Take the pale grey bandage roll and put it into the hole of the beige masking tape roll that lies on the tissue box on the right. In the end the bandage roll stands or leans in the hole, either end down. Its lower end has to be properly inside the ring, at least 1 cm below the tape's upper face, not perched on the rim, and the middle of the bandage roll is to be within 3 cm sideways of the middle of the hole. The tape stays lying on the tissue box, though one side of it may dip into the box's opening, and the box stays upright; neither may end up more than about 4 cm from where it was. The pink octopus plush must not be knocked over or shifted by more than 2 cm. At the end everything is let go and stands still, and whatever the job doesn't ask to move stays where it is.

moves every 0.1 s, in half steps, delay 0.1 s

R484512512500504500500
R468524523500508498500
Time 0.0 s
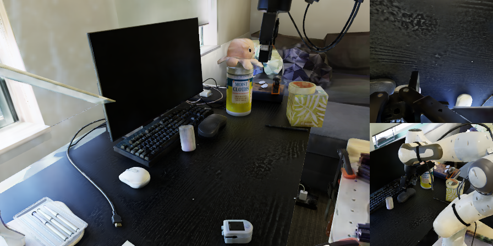C526 R548542412489598487465484408088e645449346

R447538538500512498500
R432548548499518496500
R430544546499518496500
R424544547497518495500
R418544548497516495500
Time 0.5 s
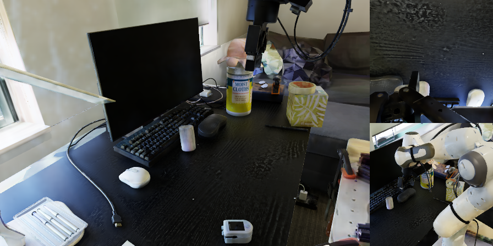C526 R541550419489599489458485410088e634445352

R416542548499518496500
R413544551499518496500
R413548551498518498500
R415548550498518498500
R415552550498518498500
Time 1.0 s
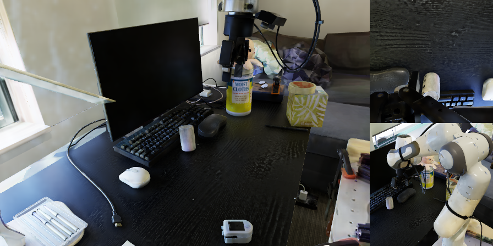C526 R530558427490599490451486414088e619443361

R415554550499518496500
R418552548498518498500
R418556548500518498500
R418560548500520498500
R420560546500520498500
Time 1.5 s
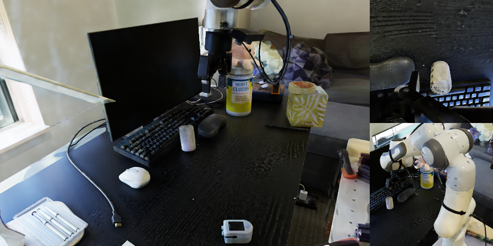C526 R517570436491599491442488420088e600447371

R420564544498518498500
R422566545498518498500
R425568543500518498500
R429566540500518498500
R436560535500518500500
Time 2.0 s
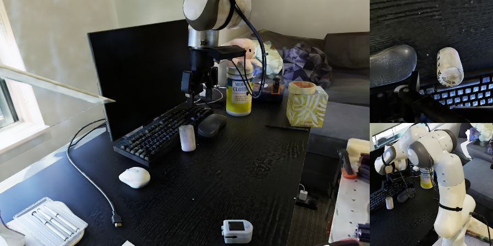C526 R507582444493599492435490425088e586453379

R443550530500516500500
R450538525500514502500
R459524518500512502500
R464518513500510502500
R468516511500510502500
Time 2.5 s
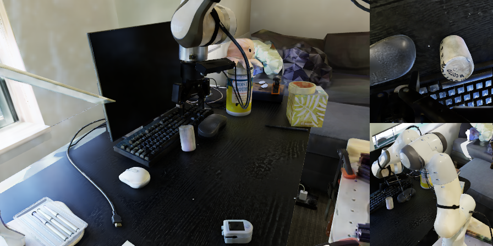C526 R502590448494600493430491429088e577459383

R470514510500510502500
R470516508500510502500
R470516508500510502500
R470516508500508502500
R470514508500508502500
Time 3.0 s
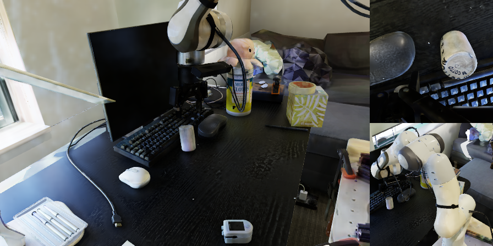C526 R500593449494600493428491431088e574461384

R473510506499508504500
R477506505499506504500
R479502503499506504500
R482500501499506504500
R482498501499506504500
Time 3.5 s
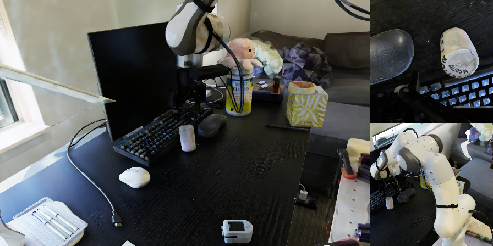C526 R499595450494600493427491432088e573462385

R482498501
R486500502
R490500500
R494502501
hold
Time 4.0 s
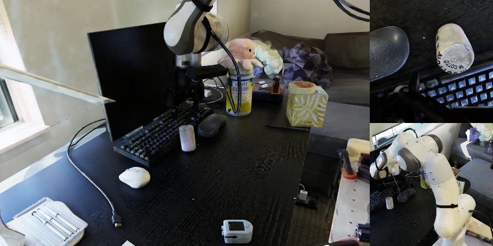C526 R497595450493599493426490434088e572463385

hold
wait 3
R511502483
R521506469497498504500
R521510469
R520512473
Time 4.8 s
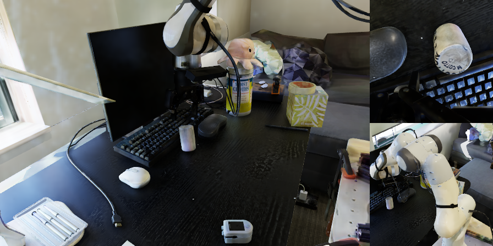C526 R496596449492599493425489434088e572463385

R518522478
R513536484
R510556485
R508572487
R509558491
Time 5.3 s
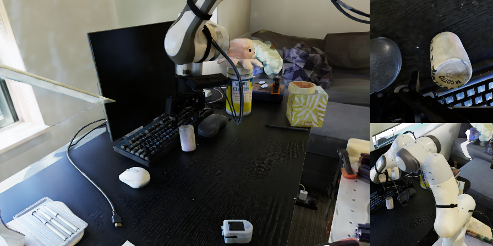C526 R497603445491599492425488435088e570465386

R511538496
R510514500
R508498501
R506492501
R506492501
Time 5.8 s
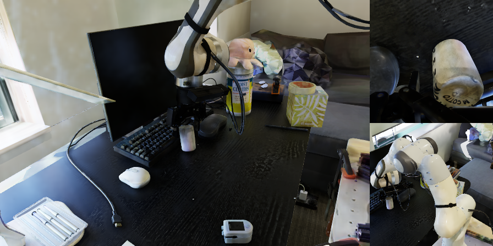C526 R497608445492599493425489435088e567468387

R504492501500496502460
R504492499500498502460
R503492496500498500460
R503492494500500500460
R503494494498500500460
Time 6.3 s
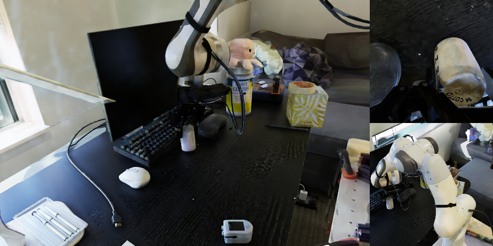C526 R497608446491599492426488433048e568467388

R505496495498500500460
R507498495498500498460
R507500495498500498460
R507500495498500498460
R507500495
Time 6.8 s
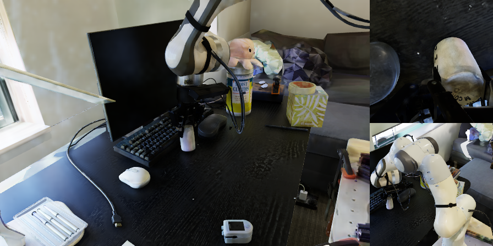C526 R497608445491599492426488433043e568467388

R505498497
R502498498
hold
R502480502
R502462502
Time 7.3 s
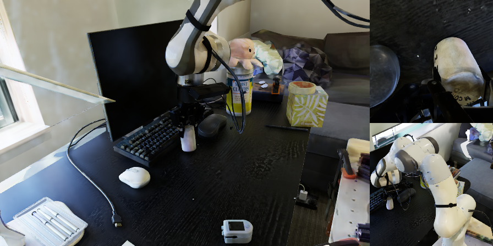C526 R498607445491599491426488433043e569466387

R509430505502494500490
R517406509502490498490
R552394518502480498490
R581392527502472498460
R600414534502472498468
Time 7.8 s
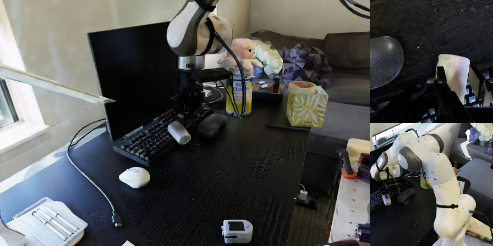C526 R501591446491599490432486428025e576460384

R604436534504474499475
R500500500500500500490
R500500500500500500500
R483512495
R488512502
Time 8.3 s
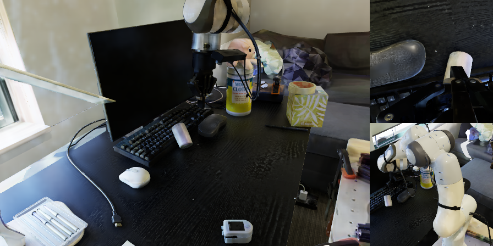C526 R510583448490599489438485423001e585454382

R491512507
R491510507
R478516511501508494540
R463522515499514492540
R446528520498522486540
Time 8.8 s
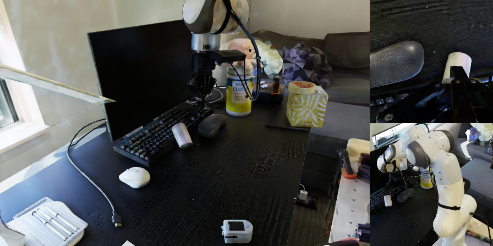C526 R509584448491599488436485425007e584455382

R434534524499528480540
R426540531499530478540
R430542536502528476540
R444538536501522480539
R456534536503520480528
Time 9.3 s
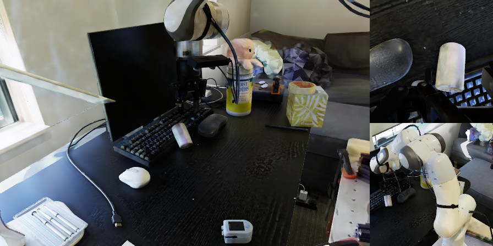C526 R499589448497599486423489437066e575461386

R464528535503518482516
R471522532503516482500
R473518528504514484500
R482512526504510486500
R484512524506508489500
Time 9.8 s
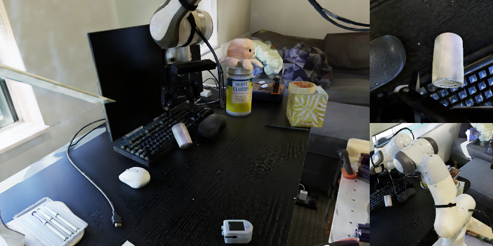C526 R493594450504599484416494447088e567469389

R486514522506508489500
R486516522506508489500
R484518522504510486500
R487514520506506489500
R491510521505504491500
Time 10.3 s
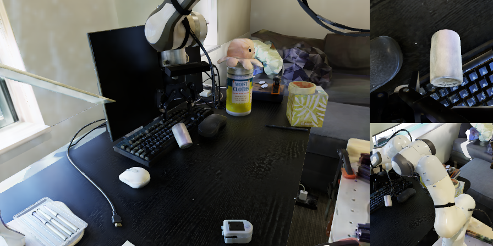C526 R491595451506598483413496451088e564472390

R495508519507502493500
R497504520505502493500
R499502518505500493500
R497502518505500493500
R498504514505500495500
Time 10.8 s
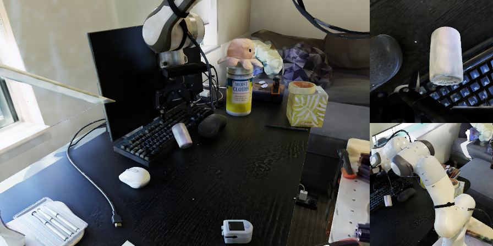C526 R491596452508598483412499452088e563474390

R496504510
R499504504
hold
hold
hold
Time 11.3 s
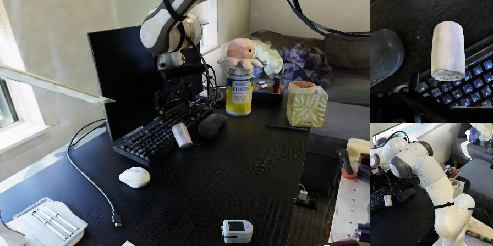C526 R490597453510598485412501452088e561475390

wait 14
R505518495496504499500
R507536491494506499500
R505540491494508499500
R503550492494508501500
R499552494494508501500
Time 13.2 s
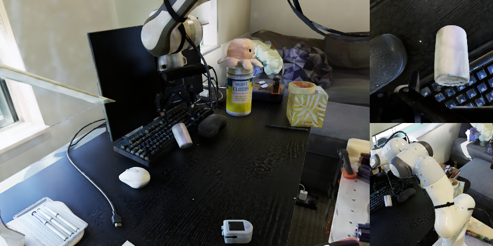C526 R492599452511598484412502453088e561476390

R495552495493508503500
R491548495493508505500
R488542498495508505500
R486538500495508505500
R484538502497506508500
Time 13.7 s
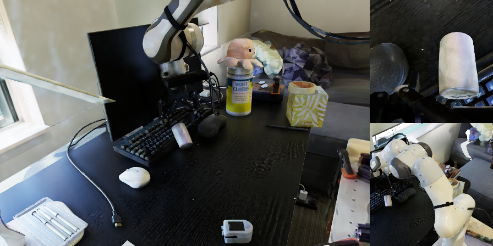C526 R494604451513597481411503454088e560478391

R484538502497506508500
R484540502499504508500
R484534502499504508500
R484530502499504508500
R484526502499504506500
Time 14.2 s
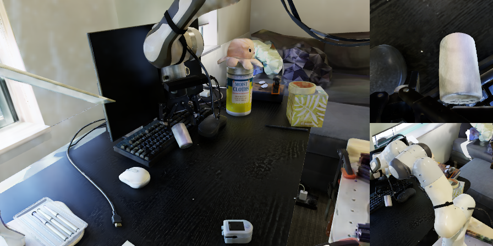C526 R494607451513597481411503455088e559479392

R486522502499504506500
R486522502499504506500
R488520502499504506500
R491514503
R495508503
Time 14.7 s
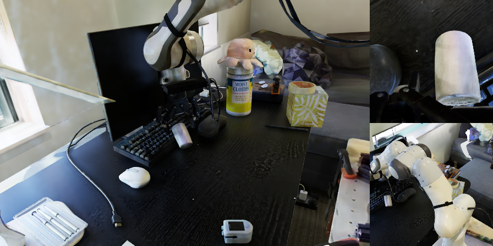C526 R493609451510597480410501457088e559480393

R497500504
R498496502
R496494501
R496496501
R498496500
hold
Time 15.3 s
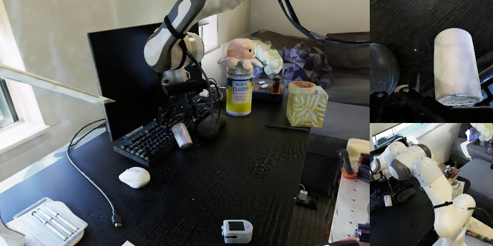C526 R492610451509598480409500457088e559481393

hold
hold
R500498500498498500460
R502498500498500500460
R502498500498500500460
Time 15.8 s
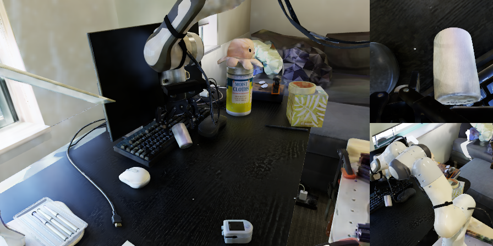C526 R492610451509598480410499457073e559481393

R502500498498500498460
R502500498498500498460
R502500498500500498460
R502500500500500500460
R502502500500500500460
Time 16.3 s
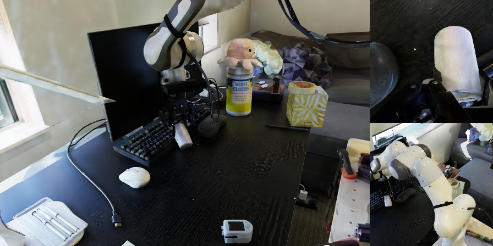C526 R492609451509597479410499457041e559481393

R502502500500500500460
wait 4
R500484500
R500466500
R504436501504498501490
R508406501508496503490
R535380507513494506490
R567366512519490507490
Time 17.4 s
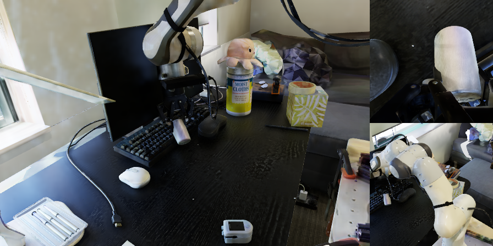C526 R490604452507598480410498456041e561478392

R597384511521490505490
R608406507521490507490
R611430503521490507490
R609444503519490507490
R607448502519490507490
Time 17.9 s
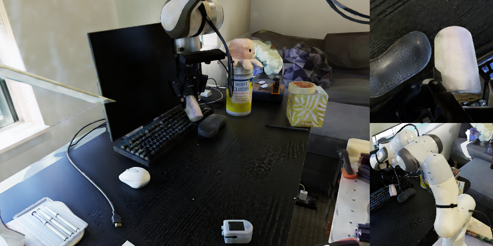C526 R504586458503599490412498452041e573463387

R603448504519490507490
R600446505521488507490
R598444505521488509490
R598442505519490509490
R600444505519490511490
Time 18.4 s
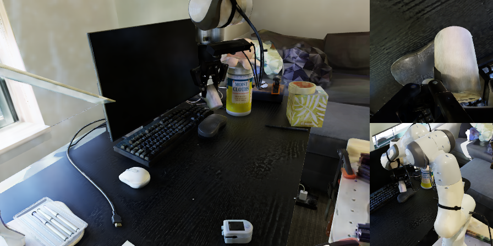C526 R520578462499600500415499447041e586453381

R600446505519490511490
R600450507519490511490
R600454505519490511490
R598456507519488511490
R596458507519488511490
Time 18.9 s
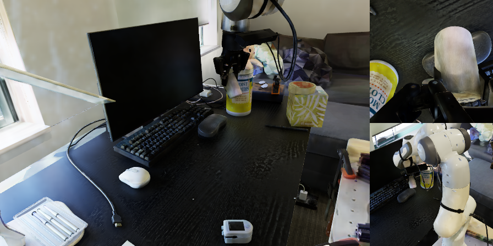C526 R538570468494599510418501443041e600447376

R596462509519488511490
R594464508519490511490
R594468508518490513490
R592470508518490513490
R592472508518488513490
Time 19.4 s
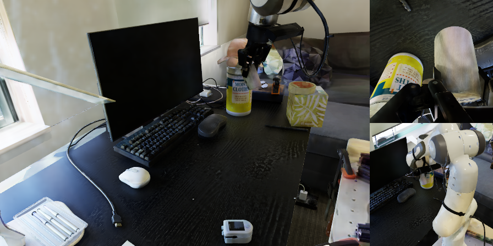C526 R557565474487597520421502439041e614444371

R590474510519488511490
R590476510519488511490
R588480510519488511490
R585482511518488513490
R581484511518490513490
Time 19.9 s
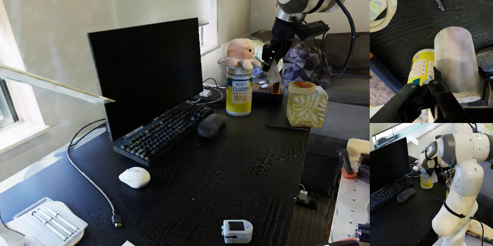C526 R574563480483595527424505435041e622444368

R577486512518490515490
R571488511518490517490
R561490510518490517490
R546492505515490519490
R530494503514490516490
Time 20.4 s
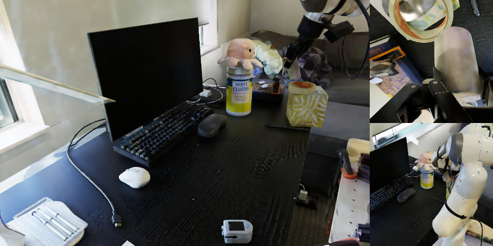C526 R596562487478590536427509432041e631445367

R516494498512492516490
R501492496510494516490
R495492495508494513490
R491494495506496513490
R491494495504496511490
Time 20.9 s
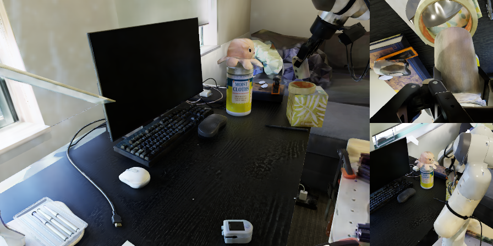C526 R602563488474589539429510431041e636446367

R490494496504498511490
R492492499504498511490
R492490501504498511490
R491488503504496511490
R486486502504496511490
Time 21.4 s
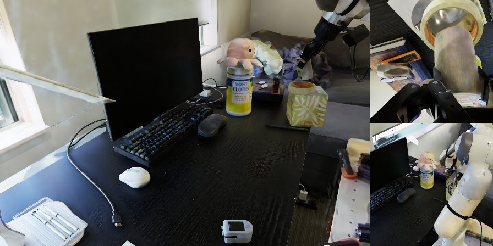C526 R605564488474588539429510431041e637446367

R482486501504498511490
R476486500504498511490
R476488498504498511490
R476488498504498511490
R476488498504498511490
R480488499503498509490
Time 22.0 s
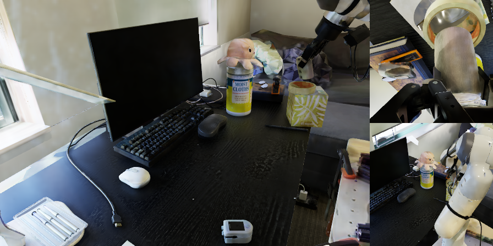C526 R606563489473588539429509430041e639447367

R486492498503498507490
R492496497
R497502495
R499504496
R501504496
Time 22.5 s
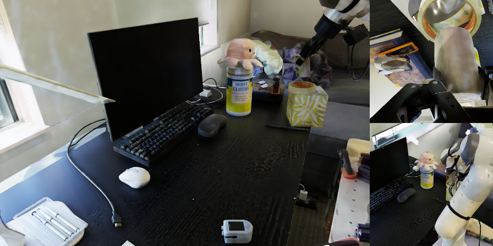C526 R603561489469586540429507430041e642447367

hold
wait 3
R501506504
R503512507
R502516510
R504520513
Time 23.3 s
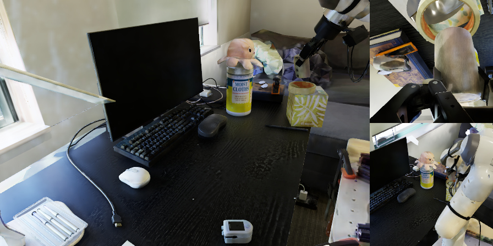C526 R603562489468586541429507430041e642448367

R506522511
R506522511
R508520511
R508520511
R508518511
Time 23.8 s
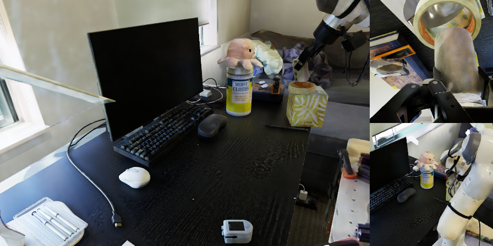C526 R602566489467585540429506429041e643448371

R509520509
R511520510499502494490
R511522510499502494490
R511522510501502494490
R512518512501502494490
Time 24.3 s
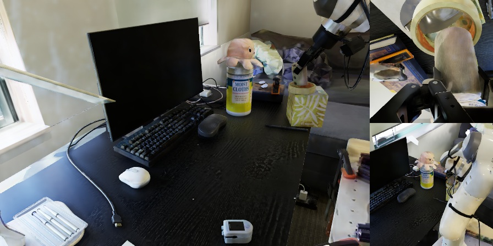C526 R602570489467586540429505429041e644449374

R511518510501502494490
R511516510501500494490
R511516508501500494490
R511510510501502494490
R509510509503502494490
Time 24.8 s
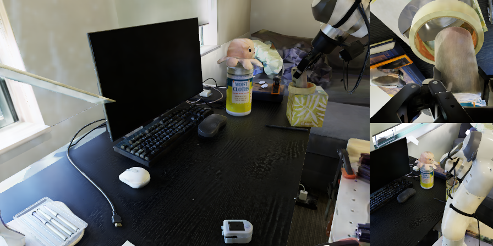C526 R602574489467586539430505429041e644450377

R509510509503502494490
R509506507503502494490
R509502509
R510498512
R510496512
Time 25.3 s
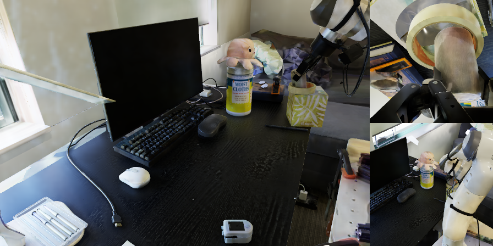C526 R602575488468586539429506429041e644450378

R510496512
R511496510
R511496510
R509496509
R507496507
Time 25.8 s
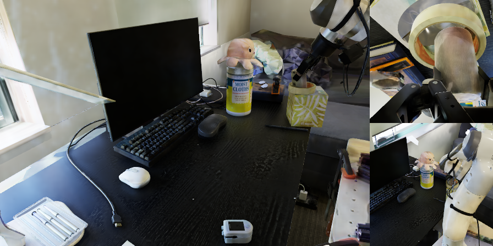C526 R603575489468586540429507430041e644450378

R505496507
R505496505
R504498503
hold
hold
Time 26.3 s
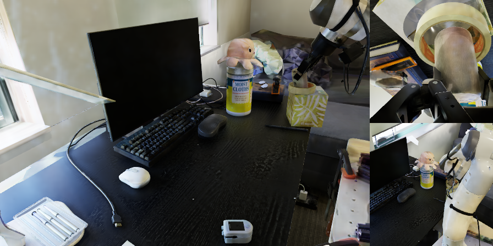C526 R604575490470586541429508430041e642450378

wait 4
R496502499
R494504499
R494504501
R496504501
R500502502
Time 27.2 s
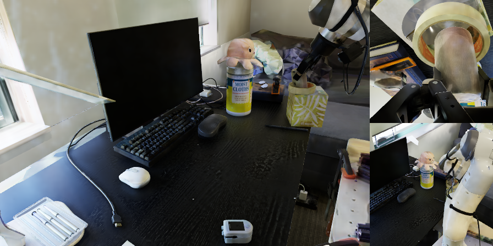C526 R603575490470586540429508430041e642450378

hold
R504502503500500502540
R504502501500500502540
R500502500500500502540
R498500500500500502540
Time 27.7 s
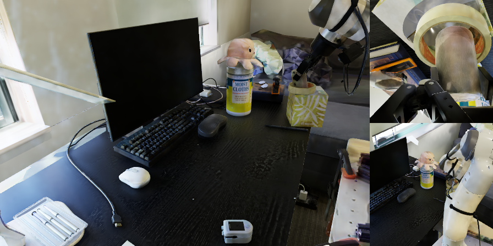C526 R604575490470586540429508430059e642450379

R496500499500500502529
R496500499500500502517
R496500499500500502505
hold
hold
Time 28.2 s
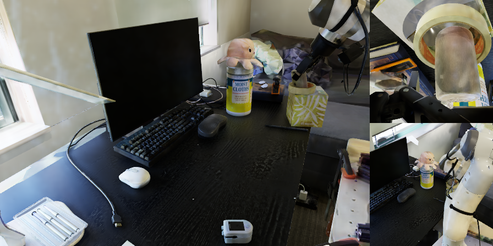C526 R603575490470586540429508430088e642450378

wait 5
R503480494
R506462489
R515434482
R524418473
R529422468
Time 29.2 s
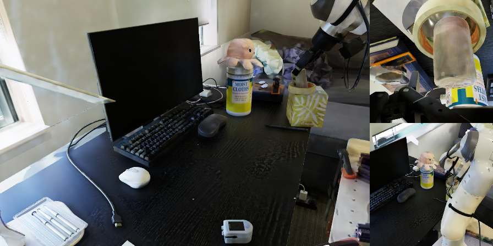C526 R603569489469586540429507430088e642449374

R526432464
R515462466
R505486468
R499506469
R494518471
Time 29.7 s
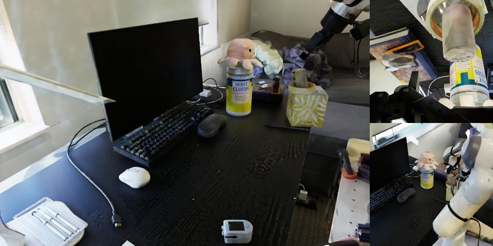C526 R607556489469585542428508431088e643447361

R496520471494498497500
R496520473494498497500
R499516478
R502510486
R503506492
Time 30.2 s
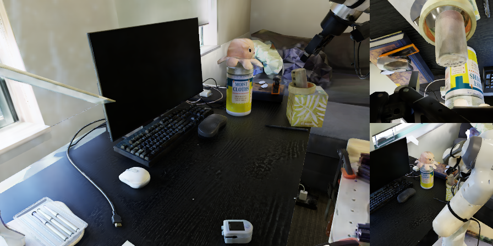C526 R606559485469586540429507430088e643447360

hold
hold
hold
hold
hold
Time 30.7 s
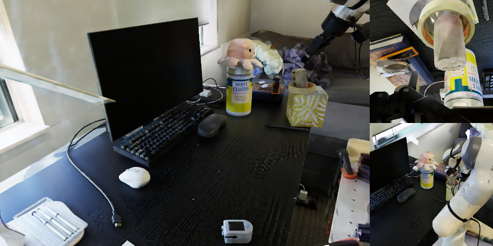C526 R607559485469587540429507430088e643447360

hold
hold
hold
hold
hold
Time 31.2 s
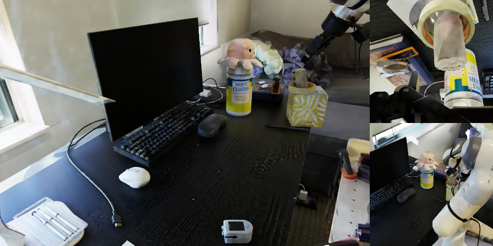C526 R607559485469587540429507430088e643447360

hold
hold
hold
hold
hold
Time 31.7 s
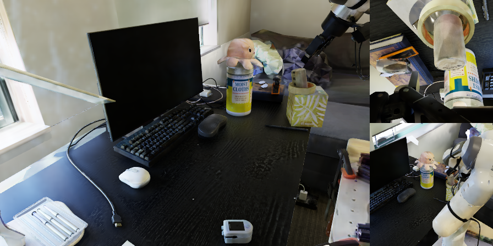C526 R607559485469586540429507430088e643447360

done
